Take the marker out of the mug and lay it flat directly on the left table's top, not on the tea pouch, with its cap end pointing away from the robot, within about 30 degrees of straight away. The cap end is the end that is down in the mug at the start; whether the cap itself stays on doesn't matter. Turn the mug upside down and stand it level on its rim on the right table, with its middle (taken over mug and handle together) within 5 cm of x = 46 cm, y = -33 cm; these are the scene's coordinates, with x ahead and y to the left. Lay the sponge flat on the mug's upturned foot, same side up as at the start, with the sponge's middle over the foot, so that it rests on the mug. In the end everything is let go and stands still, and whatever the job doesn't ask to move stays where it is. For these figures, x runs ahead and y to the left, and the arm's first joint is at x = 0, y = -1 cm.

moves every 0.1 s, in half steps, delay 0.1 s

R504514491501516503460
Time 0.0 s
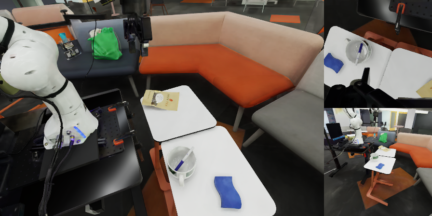C544 R476559373494595470445522581088e369473351

R508528484501534503460
R512540475501548506460
R516548472503556507460
R522550474504558508465
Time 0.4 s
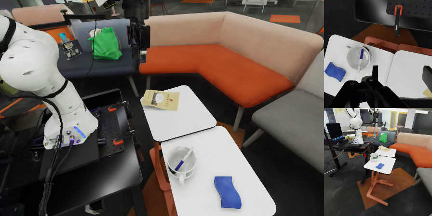C544 R476563371489595470456522587061e372471352

R524548478506560506475
R526544479506562506484
R526542479506562506494
R526542479506562506500
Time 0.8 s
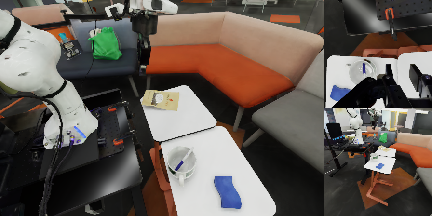C544 R477571366478595476482520596031e380468356

R528542480506562506500
R529544478507562504500
R529544478505562503500
R527544477505562503500
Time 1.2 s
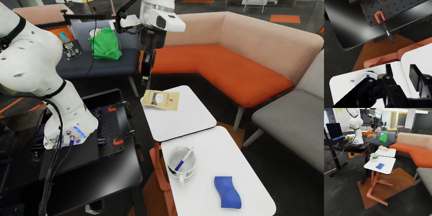C544 R480577362470594486510517598031e389466358

R527542477507562504500
R527542477507562504500
R527542477507562504500
R528544476508562503500
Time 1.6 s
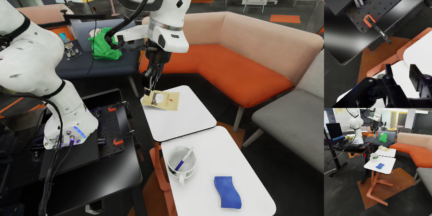C544 R482584359466594498537515592031e397466359

R528544476506562502500
R528544476506562502500
R528544476506562502500
R528544476506562502500
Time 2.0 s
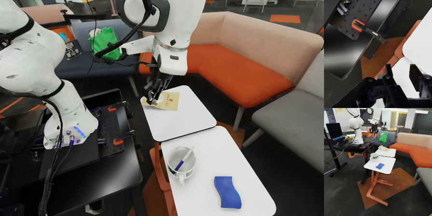C544 R485591355466594511562513578031e404466358

R528544476506560502500
R528544473507560500500
R528544473507562500500
R528544473507562500500
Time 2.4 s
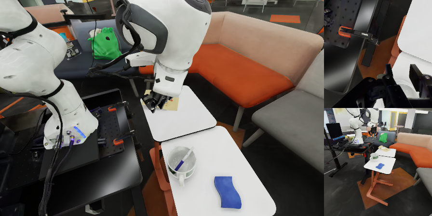C544 R488598351471593523581511557031e410466357

R525544473507562500500
R523546472506562499500
R521548473506562499500
R519548472506562499500
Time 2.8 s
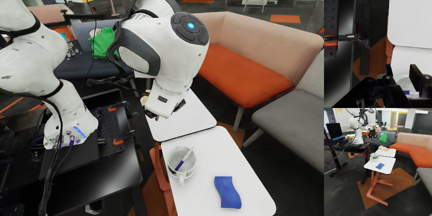C544 R491604347480592533594509532031e416467355

R518546473507562497500
R519546472507562497500
R519546472505562496500
R517546471504560498500
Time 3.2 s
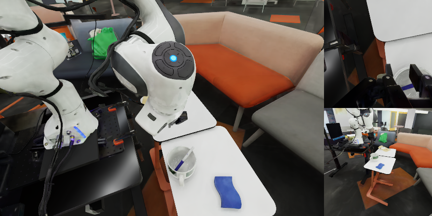C544 R494611343492591541600507503031e421468353

R517546471504560498500
R517546471504560498500
R518546469505562496500
R517548468505562496500
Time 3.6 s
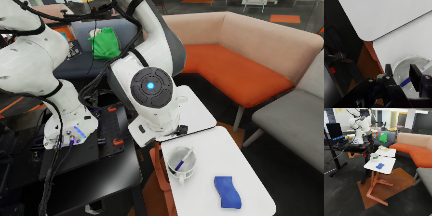C544 R497618339506590543597505475031e426470352

R516548465503560495500
R516548465503558495500
R516548465502556494500
R515548467502556494500
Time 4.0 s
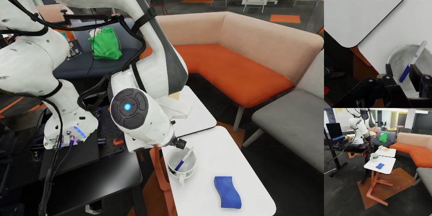C544 R500625334522589540584504446031e432472351

R518548466500556493500
R522554471499550494500
R527560475499546494500
R525546481498530496500
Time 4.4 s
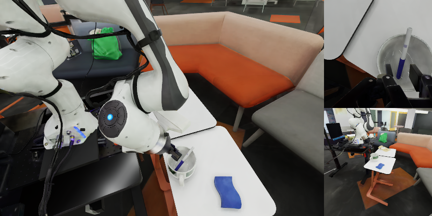C544 R502633330536588532563503422031e439476350

R527546489498518496500
R528542495497508498500
R528538497498504496500
R526536498
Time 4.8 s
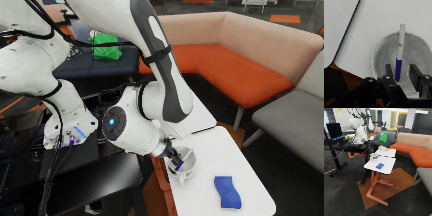C544 R504638330538587529557502418031e445479350

R523532498
R521526497
R520522499498502496500
R520520499
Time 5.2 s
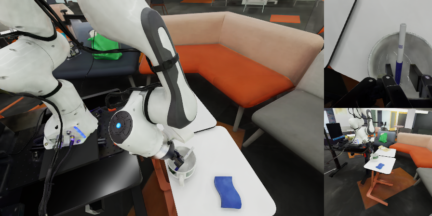C544 R506643330538588529557502418031e449482350

R519520501
R517516500
R513512499
R511506498
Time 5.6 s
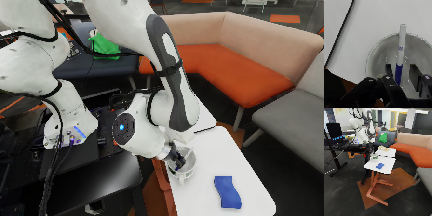C544 R507645331539588528556502417031e452484349

R509502497
R511500498
R511498498
R508500498
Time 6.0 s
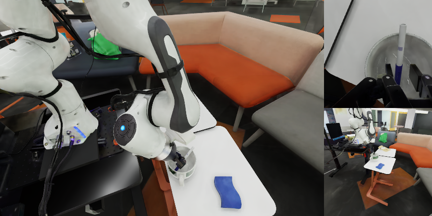C544 R508646331539588528556501417031e453485349

R504500498
hold
hold
hold
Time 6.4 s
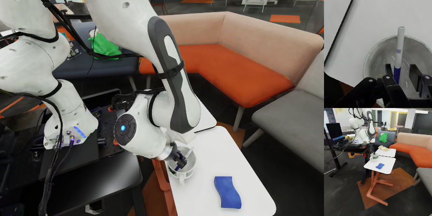C544 R508646331540587528556500417031e453485349

hold
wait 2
R516524506
R533548512497498501500
R538564516
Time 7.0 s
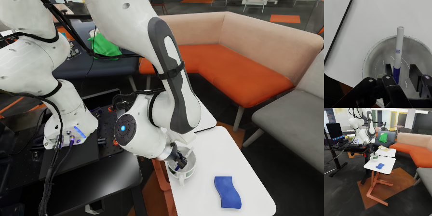C544 R509646331541587528556500417031e454486349

R535572519
R523558513
R514538504
R507518500
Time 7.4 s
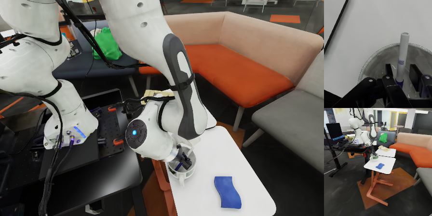C544 R513654334540587528557500418031e460492349

R506504499
R503498499
hold
hold
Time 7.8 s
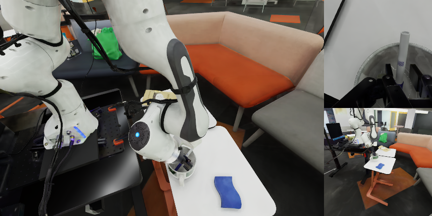C544 R514656333540587528557500418031e462494349

hold
R498496499500500500469
R499496497500500500469
R499496497500502500472
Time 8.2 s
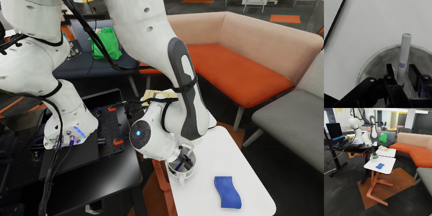C544 R514656334540588527557499418023e462494349

R498496499502502501482
R499496502502502501490
R499498502502500501490
R502470504501500503490
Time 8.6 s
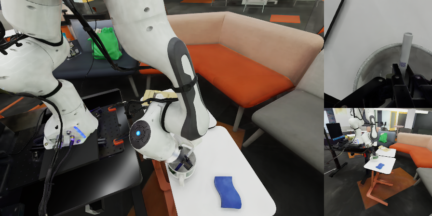C544 R514656333540588527557499418010e462494350

R504442505498498506490
R506404509488490518490
R505378513482486527490
R503390517483488522490
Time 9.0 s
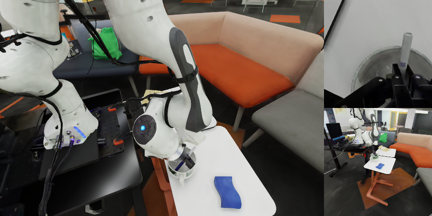C544 R516649332532592524560500420010e458489352

R501392527481484521490
R489404527482480524490
R483430518485482522490
R483450529487476515490
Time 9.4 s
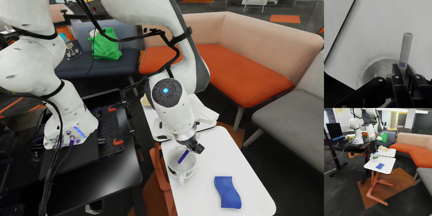C544 R519634335520596517568499426010e449481359

R484468542489466512490
R483486554492456512490
R488496562495450511490
R488502564496446509490
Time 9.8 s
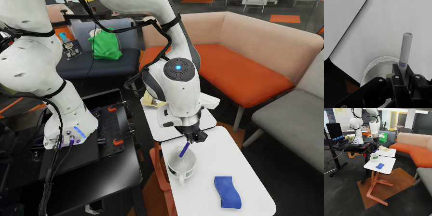C544 R519631340514598514579498438010e445478362

R491504564494444508490
R492506562494440506490
R495508562494438506490
R495512562494438506490
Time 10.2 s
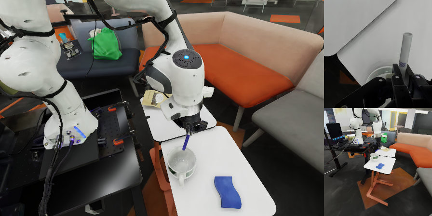C544 R519632350508599513592498460010e445478365

R495514562493438507490
R498516561493438507490
R499520559491436506490
R503524557492436504490
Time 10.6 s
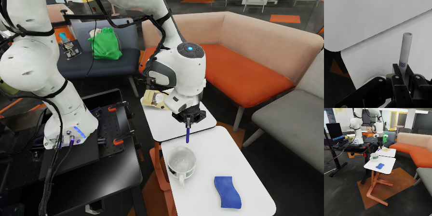C544 R518632360504599511599498487010e445478369

R504528555492436504490
R506530552491438503490
R510534550492438502490
R510538550490438501490
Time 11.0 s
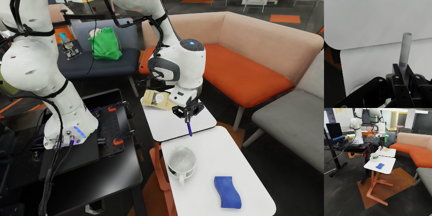C544 R518634369500600508599499516010e446480372

R513540549491436499490
R512544547489436498490
R512548547489436498490
R513550545491436496490
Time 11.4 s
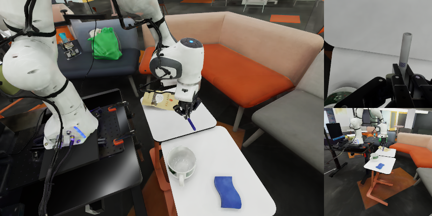C544 R519638377499600504590499543010e449482376

R512552547491436496490
R512554547493438496490
R512554547493438496490
R514554548493438496490
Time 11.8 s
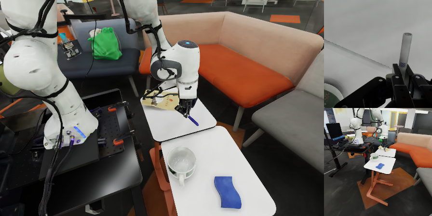C544 R519644384502600500574499567010e452486380

R514552548493436496490
R513552549493436496490
R511552551494436494490
R511554548494436494490
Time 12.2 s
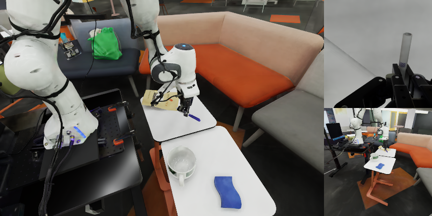C544 R520649391505600498552499585010e456490383

R510558546496436492490
R510560536497440493490
R509560526499446494490
R508554517498454496490
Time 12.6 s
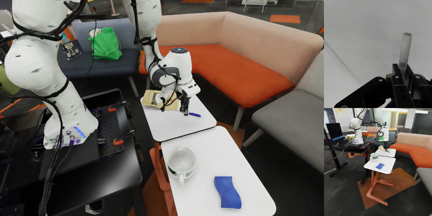C544 R521655397510600498526499596010e459495386

R508548510499460497490
R507542507501466498490
R507538504501470498490
R505534503501474498490
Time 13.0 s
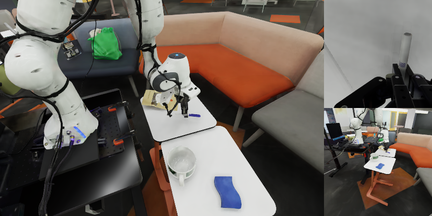C544 R521660398512599498510500600010e462499388

R505534503503474499490
R504534505503474499490
R504528505503480499490
R504522505503486499490
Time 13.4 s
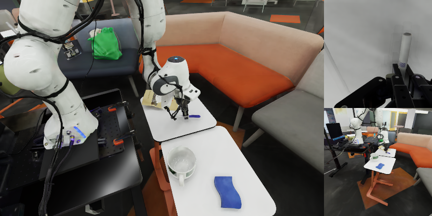C544 R521663398514599499500501600010e464502387

R503518507502490501490
R503514507503492502490
R501514506503492502490
R501514506503492502490
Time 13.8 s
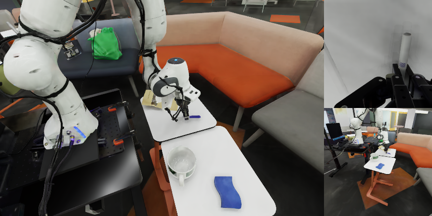C544 R522664398514599500498501600010e465503387

R501512503502494501490
R502510501
R502504501
hold
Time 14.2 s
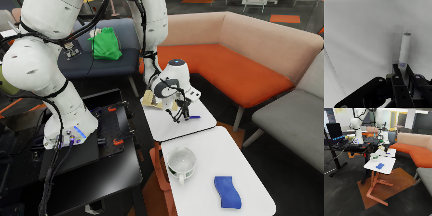C544 R522666398513599501495500600010e467504385

hold
hold
hold
hold
R498498499500500500530
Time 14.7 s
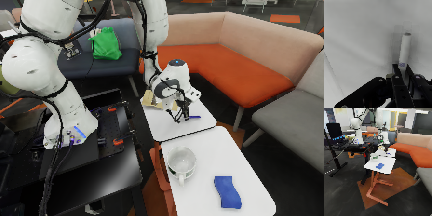C544 R522666399513599501495500600010e467504385

R498498499500500500530
R498498499500500500529
R498498499500500500519
R496462495500498500511
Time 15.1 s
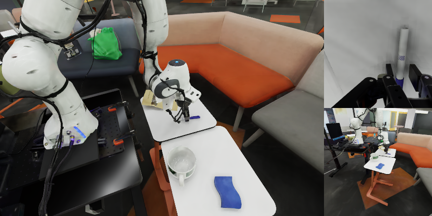C544 R522666399514599501495500600034e467504385

R497428491
R491416463499486497512
R480414436499474497512
R471432428498474499509
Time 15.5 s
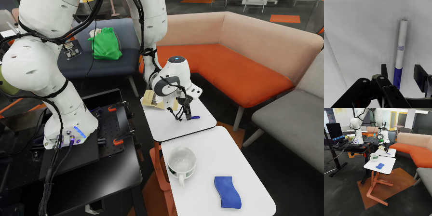C544 R524660398516599502491499600048e465501383

R468444416499470497500
R468454416502466494500
R470460427503466495500
R470460422503464495500
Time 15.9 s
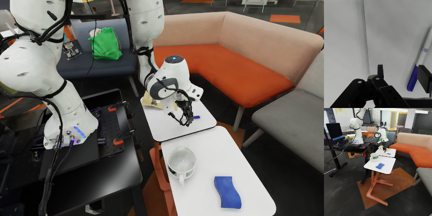C544 R522654385518598504475500597053e462494371

R473458419504462493500
R476460424503466492500
R475460418503464492500
R475460418503462492500
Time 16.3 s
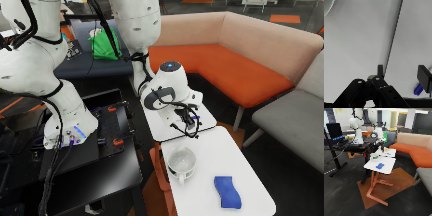C544 R519650373519598510458500591053e460492356

R477462427504464493500
R478464418504464493500
R475468411503462495500
R476474417502466497500
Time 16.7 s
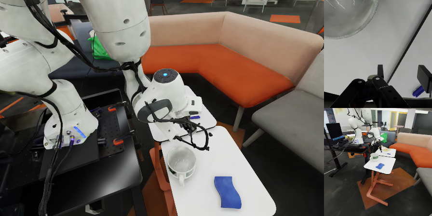C544 R517646362522596517441499581053e454490337

R478478415502464497500
R478484418505462496500
R481490432507464497500
R485494429509464497500
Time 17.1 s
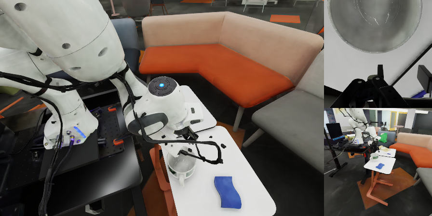C544 R513641347520596521428501569053e439491317

R490496426511462495500
R496496435511464495500
R498498431513464495500
R498498428515462496500
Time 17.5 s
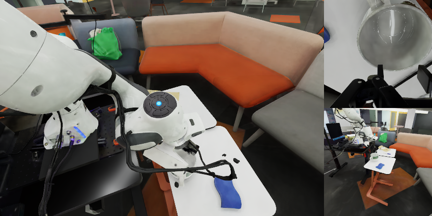C544 R510640334518595525416501554053e423496303

R499498437516464498500
R500498435517464497500
R499498434518462498500
R499498441517466500500
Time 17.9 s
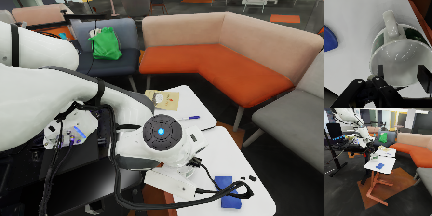C544 R507639321514594531407502537053e411503294

R500496440517466500500
R501496445517468500500
R501498452517470500500
R502498468517476500500
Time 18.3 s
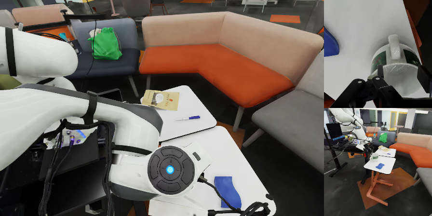C544 R505639308508593536402501520053e405509290

R505510489514484500500
R507520504514490500500
R506526516513492502500
R503528517511494502500
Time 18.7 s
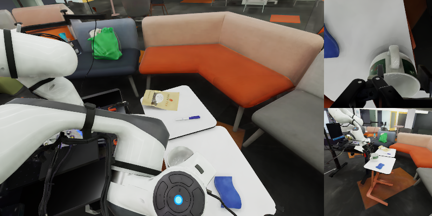C544 R505640303506592539401501512053e403513288

R503530514509496504500
R504532512507496504500
R504532512507496504500
R504532512504496505500
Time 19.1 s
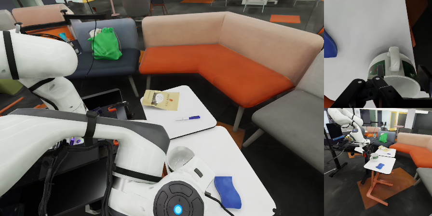C544 R505643304506591542401502511053e403516286

R505528511504496505500
R503522509504496505500
R504518508
R503514509
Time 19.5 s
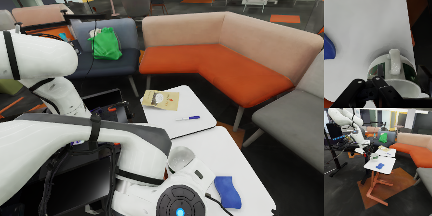C544 R505645304506590542401502510053e405518286

R502514508
R501514510
R503512509
R503506509
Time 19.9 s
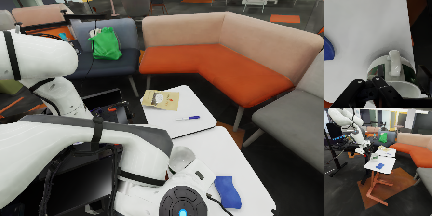C544 R505646304504590542400501509053e406518286

R501502506
hold
R498496499
R498496499
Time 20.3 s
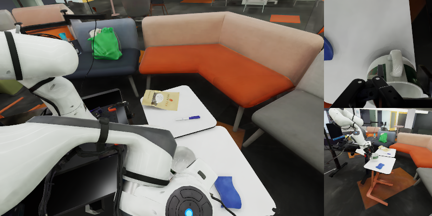C544 R506647305503590543400499508053e407519286

R497496501
R497498501
R497498501
R497498501
R497498501
R497498501
R497526512
R497554522
R499562526
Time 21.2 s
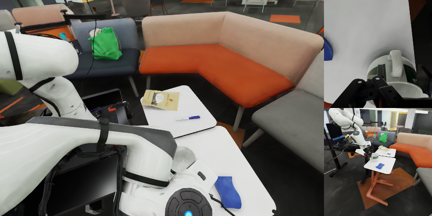C544 R505648305503590544400499509053e408520286

R508574532
R514578533496498495500
R515560520496498495500
R517540511496500495500
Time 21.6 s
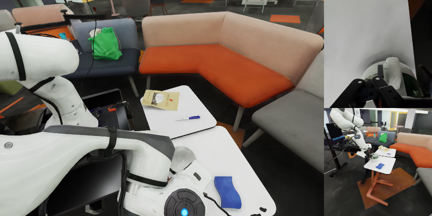C544 R504656310502589545400498508053e411523285

R517522500496500495500
R516514494493500496500
R514512493493500496500
R515512496493500496500
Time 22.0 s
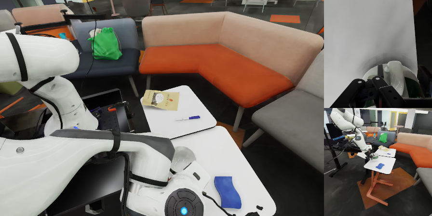C544 R504659311502589545400499508053e412525284

R513512499497500498460
R509510501498502499460
R506506502499504502460
R503502502499504502460
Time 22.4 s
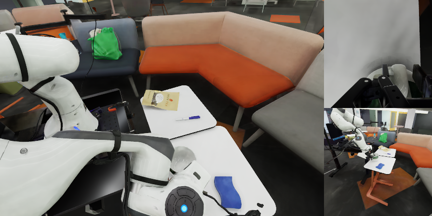C544 R506660311503590544400500507035e413526284

R500500500499502502470
R498498499500500500479
R498498499500500500482
R498498499500500500482
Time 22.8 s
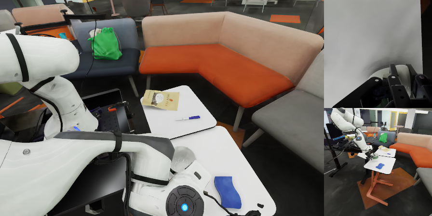C544 R506660311504590544400500508018e413526284

R498498499500500500482
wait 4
R498482496482500502490
R498466496466500504490
R497450493451498505490
R494438491441496506490
R492430483435494507490
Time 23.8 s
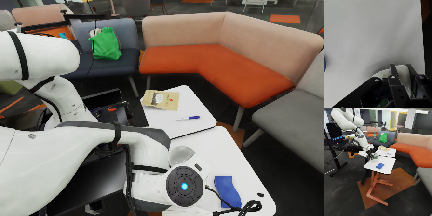C544 R507659311504595532400501509018e416520287

R492426473432494507490
R492426454432494507490
R495426439433496506490
R502426422435496504490
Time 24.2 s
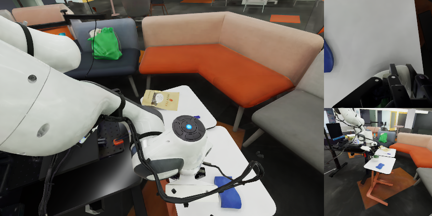C544 R509652309501600503400501505018e428504298

R509428412436494503490
R514432404436494503490
R518436399437494504490
R515448421453496502490
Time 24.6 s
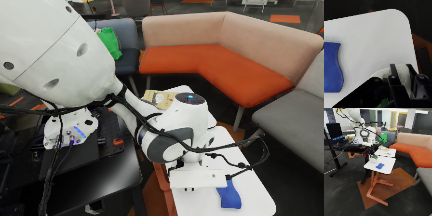C544 R512645298501597474400501501018e436494310

R520452417454496500490
R524456410454494500490
R521460418458496501490
R526460414457494500490
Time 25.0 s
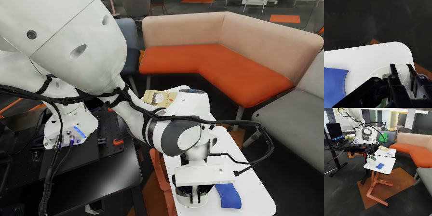C544 R515640288502589454400501497018e440492315

R531460410455494499490
R530464416458494498490
R535470412458494498490
R537474409458492498490
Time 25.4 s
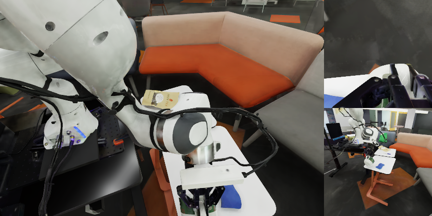C544 R518636276505578438400501493018e443493317

R536480414461494498490
R538484408459494497490
R540486404457492495490
R541486407457492495490
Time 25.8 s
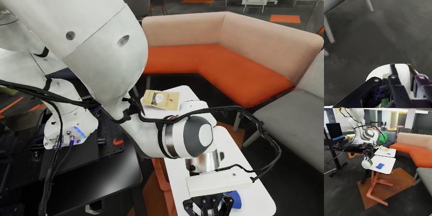C544 R523634264509566425401501488018e447497318

R540492404460494495490
R541496403460494495490
R535498415467496495490
R529518432475498498490
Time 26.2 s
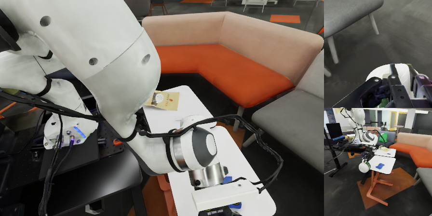C544 R528634252515552416401501483018e452503316

R520534448484500499490
R512540486488500499490
R502538518489502498490
R494522552491502499490
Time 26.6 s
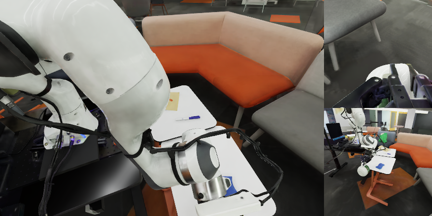C544 R530640247516547413402500482018e456510314

R491504574491502499490
R486488578490502501490
R479476582490504501490
R469470585490506501490
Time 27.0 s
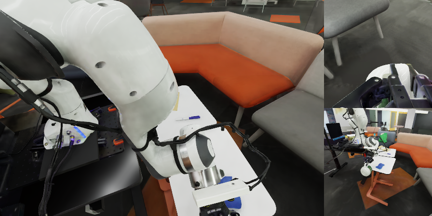C544 R531646258518547414402501480018e459512317

R464464586493508500490
R461460590494510501490
R460464599498512503490
R462466602498512503490
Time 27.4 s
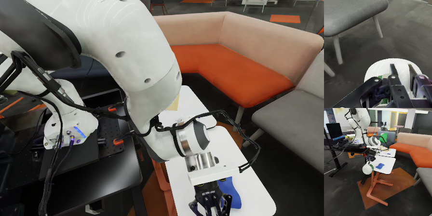C544 R529646269517545412402501482018e462511322

R461472609501516503490
R460476610503522502490
R461478601503524502490
R459482600505530503490
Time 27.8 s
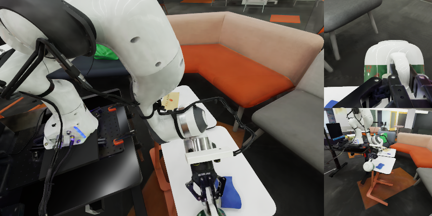C544 R527645283511547412401501488018e464509327

R457488604508536503490
R459492593508534503490
R465496595511538502490
R468502594512542503490
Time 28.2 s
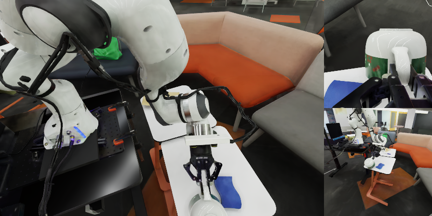C544 R524645297500551414400502502018e466508332

R471504579509540504490
R480512580509540504490
R486522585509542504490
R487524576509538504490
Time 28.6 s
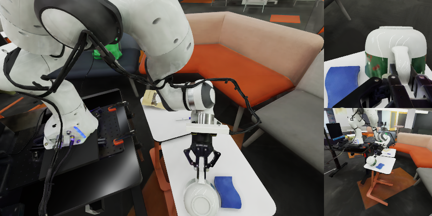C544 R523645309487556419402503518018e468509336

R496532582511538505490
R504538587511538505490
R504536580510534507490
R514540584508534506490
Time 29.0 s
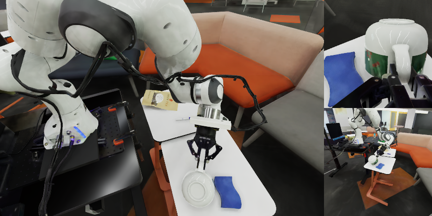C544 R525647319476561424406504533018e472514338

R519542583508532506490
R521542579509532504490
R512534561508524506490
R508530553507522507490
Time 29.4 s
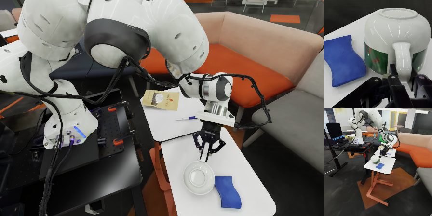C544 R530652329469564430410504544018e476521342

R502526547507520507490
R500522546507520507490
R499518545506518506490
R497516541504518508490
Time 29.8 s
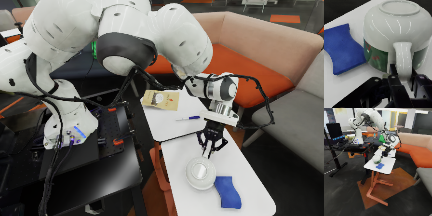C544 R534655334465566433413504550018e478527345

R493514539504516508490
R493512536504514508490
R491512535504514508490
R489510534506514509490
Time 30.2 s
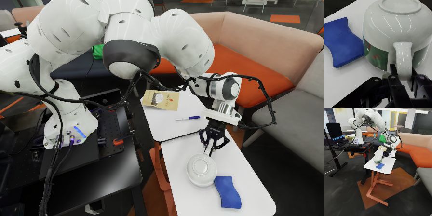C544 R536657337464567435415505552018e479530346

R487508530505514511490
R485506526503512509490
R481504521503510509490
R479502520503508509490
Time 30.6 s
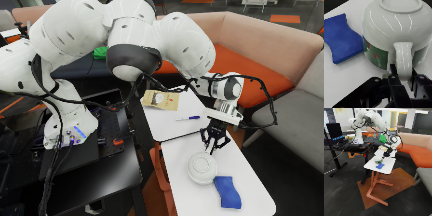C544 R538658339462567436416504555018e480533347

R478502519503508509490
R478500519503508509490
R480500515503506509490
R484500509503504507490
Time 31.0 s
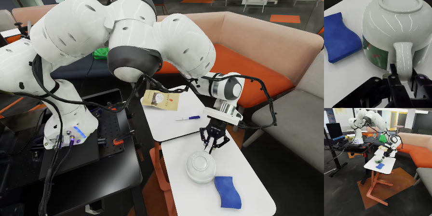C544 R536658340459567438418503557018e480533348

R492498502
R497498498
R501498496
R501498496
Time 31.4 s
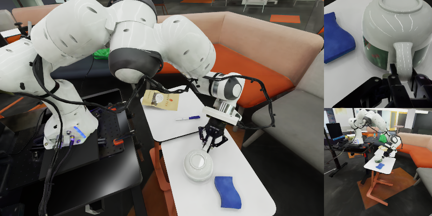C544 R535658342457567439419501558018e480534348

R501498496
R501498496
R501498496
R501498496
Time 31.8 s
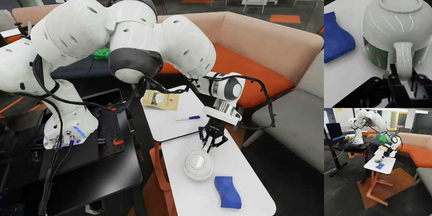C544 R535658342457567439419500558018e481534348

R501498496
R501498496
R501498496
R505510496
R511524498
R516538498
R520550499
R517546500
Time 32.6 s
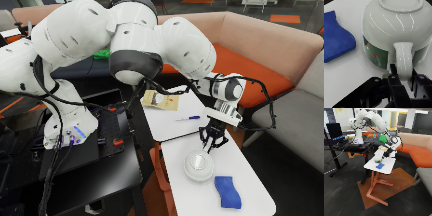C544 R535660341456567440419499558018e481536348

R514536500
R513526502
R512518501
R512512501497496498522
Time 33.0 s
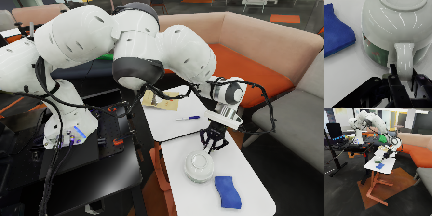C544 R536663341455567441419498559018e481539349

R512510501497496498522
R512510501497496498522
R509508501497496498513
R514482514
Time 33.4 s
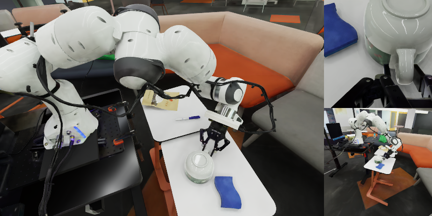C544 R537664341456566439419499558038e482540350

R523456527
R526432522506492494540
R523414513512488493540
R512404489521478490540
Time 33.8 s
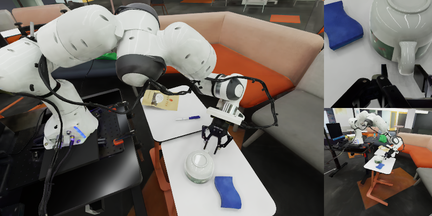C544 R541660344459567438417501556048e481538352

R501402467529470486536
R488406446537464484527
R477406434540462484518
R469414428539460485509
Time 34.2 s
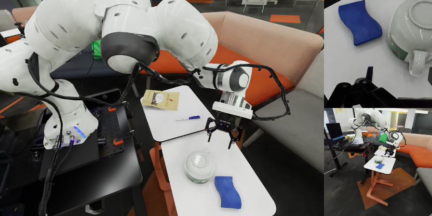C544 R548649341472577443410500544083e477525345

R466422432539458485500
R467434434538456487500
R468446437538456490500
R471458435539456492500
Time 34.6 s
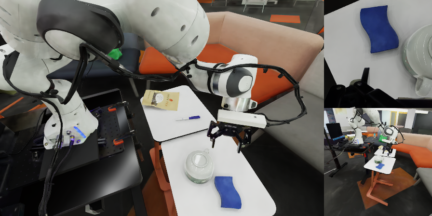C544 R549640329488589456403500526088e466510330

R475468433541456494500
R481480432542458495500
R483488433544460499500
R486496438544462499500
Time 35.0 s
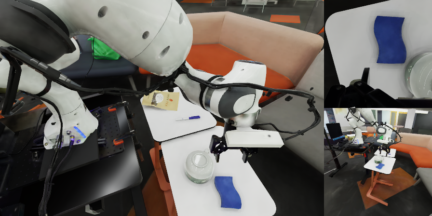C544 R549637315498596472400499504088e456505318

R495504446545464501500
R503526459540468501500
R512544472537474498500
R514570490530484498500
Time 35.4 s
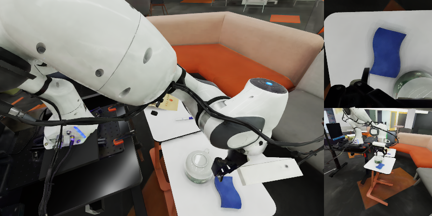C544 R547639302499599488401498485088e449509308

R513580506523490498500
R513574513518496498500
R513564513512498496500
R513550509508500496500
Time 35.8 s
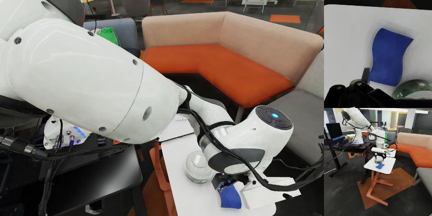C544 R548650301498600497402498478088e450519303

R512538508
R513528506
R511520505
R511516502
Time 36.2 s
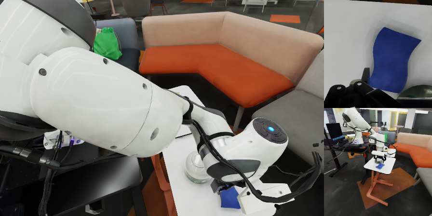C544 R548657302498600499402498478088e452524302

R509514501
R508514503
R508516503
R508512503
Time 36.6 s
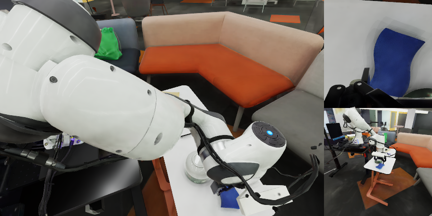C544 R548660302498600500402498478088e453526303

R508506503
R508500503
R507496500
R507494500
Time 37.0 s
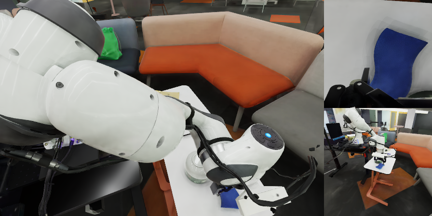C544 R548662302499600500402499478088e454528303

R504496501
hold
hold
R496498502
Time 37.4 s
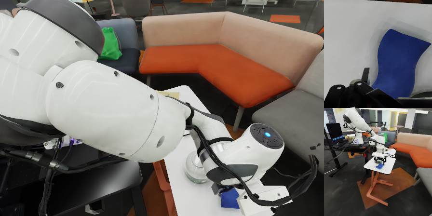C544 R550662302500600500402500478088e453528303

R494498501
R494498501
R494498501
R494498501
R494498501
R496498502
R498496503
R499496502
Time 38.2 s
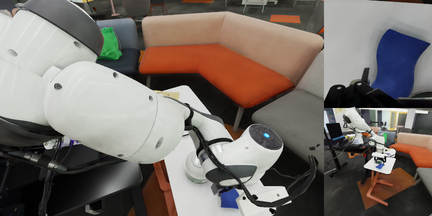C544 R549662302501600500402500478088e453528302

R499496502
R500496500
R500496500
R502514504
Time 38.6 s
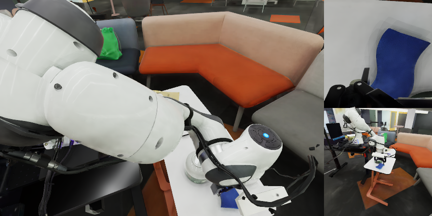C544 R549662302501600500402501479088e453528302

R503534509499502502500
R503546509
R506558506
R509550504
R513538499
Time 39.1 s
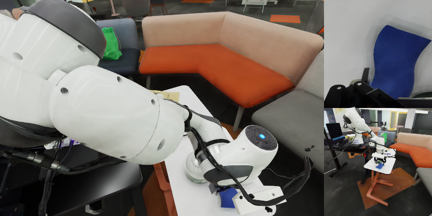C544 R548665303500600500402500479088e454529302

R517526497
R517520492
R516518494
R516520494
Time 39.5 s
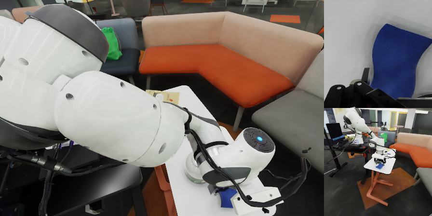C544 R548667303500600500402500479088e454531302

R514518497
R510514499
R507508500500500500460
R503502499500500500460
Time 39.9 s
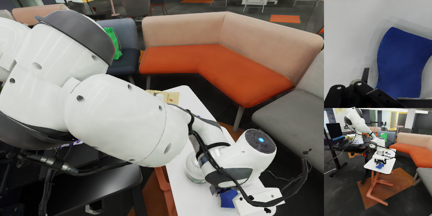C544 R549669303500600499402500479087e456532303

R499498497500500500460
R497496498500500500460
R496496499500498500460
R494496501500498500460
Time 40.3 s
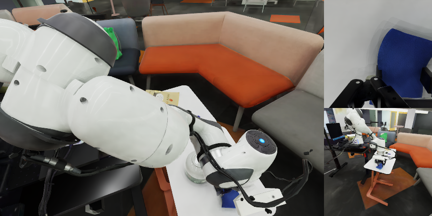C544 R550670303500600499402500480056e456533304

R496470499500498500460
R497442498500498500460
R501398496
R500360493
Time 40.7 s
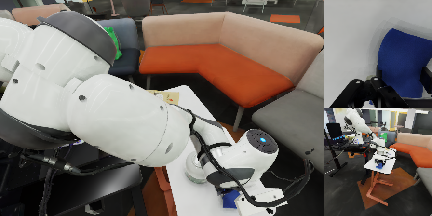C544 R551668302501600498402501480056e456531304

R482348505
R463352516504498508490
R435386543504496508490
R413420565504496508490
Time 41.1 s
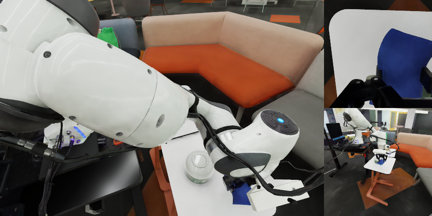C544 R555649301503600498402503481056e453521305

R412450566504496508490
R408470573504500508490
R408478576504502505490
R406480582
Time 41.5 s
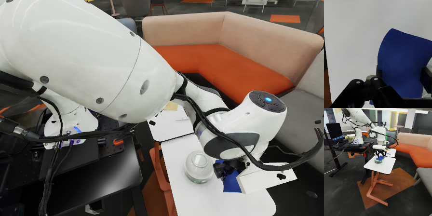C544 R546643309501600498402501478056e449511306

R424478562
R426478556
R432476548
R434480547
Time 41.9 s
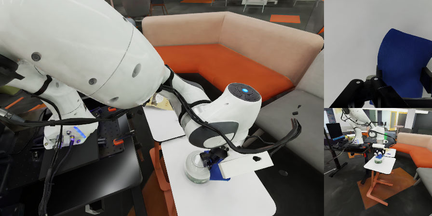C544 R538644319500600500402500478056e446506308

R438480542
R445480535
R458480523
R467488514
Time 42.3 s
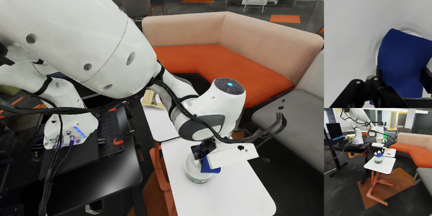C544 R532643325500600501402500479056e445502310

R474496507
R478502504
R479506503
R481508504
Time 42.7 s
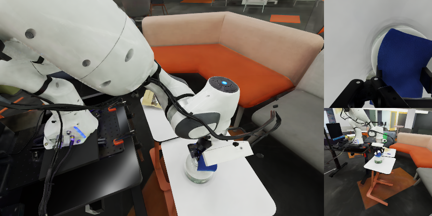C544 R529644327499600501402500479056e444501311

R484510506
R487508508
R490504508
R493502507
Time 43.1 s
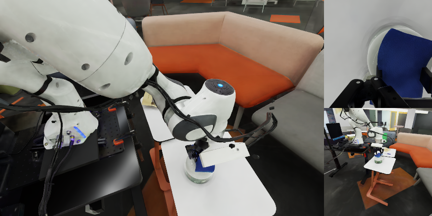C544 R528646327500600500402500479056e444501310

R496500507
R495500504
R495498504
R495498504
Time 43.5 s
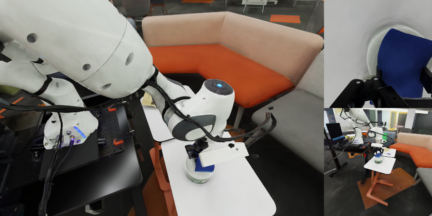C544 R528646327500600500402500479056e445501311

R496498502
R497496501
R498496499
R499496497
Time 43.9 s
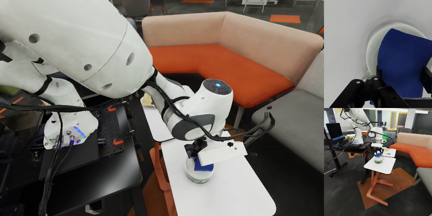C544 R527646328500600500402500479056e445501311

R498496496
R498496496
R499496497
hold
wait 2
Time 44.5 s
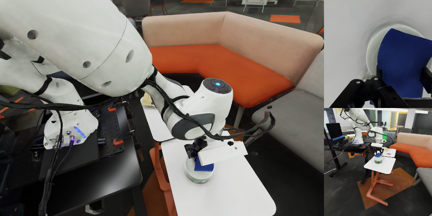C544 R527646327500600499402500479056e444500311

hold
hold
R500500500500500500532
R500500500500500500532
R500500500500500500532
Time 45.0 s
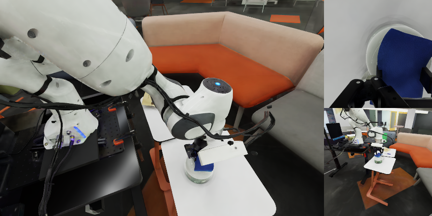C544 R527646327500600499402500479064e445500311

R500500500500500500524
R500500500500500500515
R500500500500500500506
R500474500
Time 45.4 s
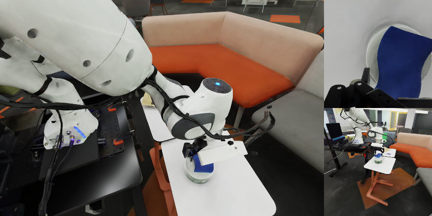C544 R527646327500600499402500479088e444500311

R500450500
R499410502
R495378504
R487356501
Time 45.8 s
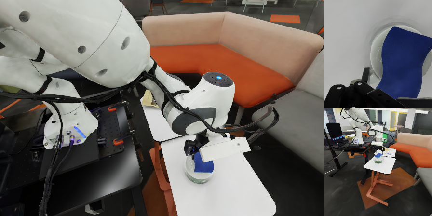C544 R529640328502600499402501480088e442496313

R481346497
R475388495501496506500
R473434497501494506500
R474472499504494505500
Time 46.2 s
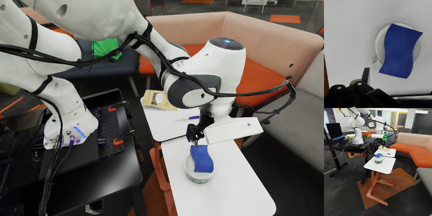C544 R530620327502600497402502481088e434486320

R481492504507494504500
R488496504509496504500
R493494503508496503500
R496494502508496503500
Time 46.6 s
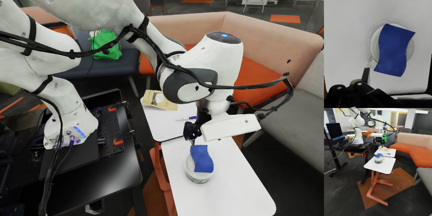C544 R527619327501600497402500481088e432483322

R499496504504496501500
R502498504
R502502504
R502504504
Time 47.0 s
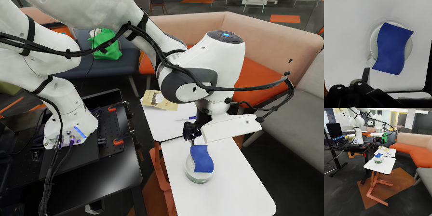C544 R527618327501600499402500479088e431483321

R502504504
R503504502
hold
hold
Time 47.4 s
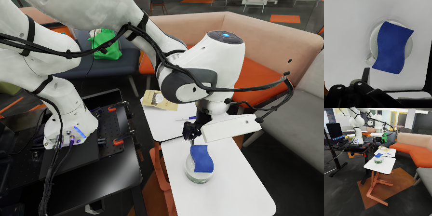C544 R527618327500600499402500479088e431483321

hold
R504500498
R504498498
R504498498
R504498498
R504498498
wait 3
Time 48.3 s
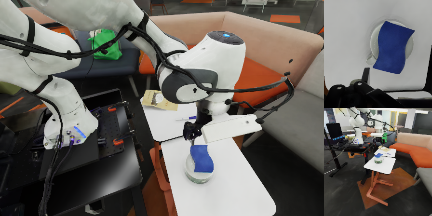C544 R527618327501600500402501479088e431483321

hold
hold
hold
hold
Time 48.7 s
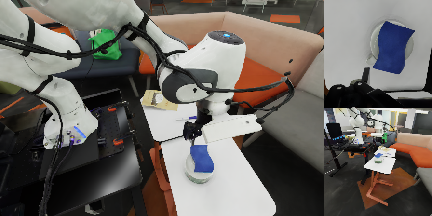C544 R527618327501600500402501479088e431483321

hold
hold
hold
hold
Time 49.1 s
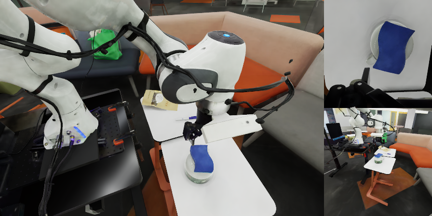C544 R527618327501600500402501479088e431483321

done
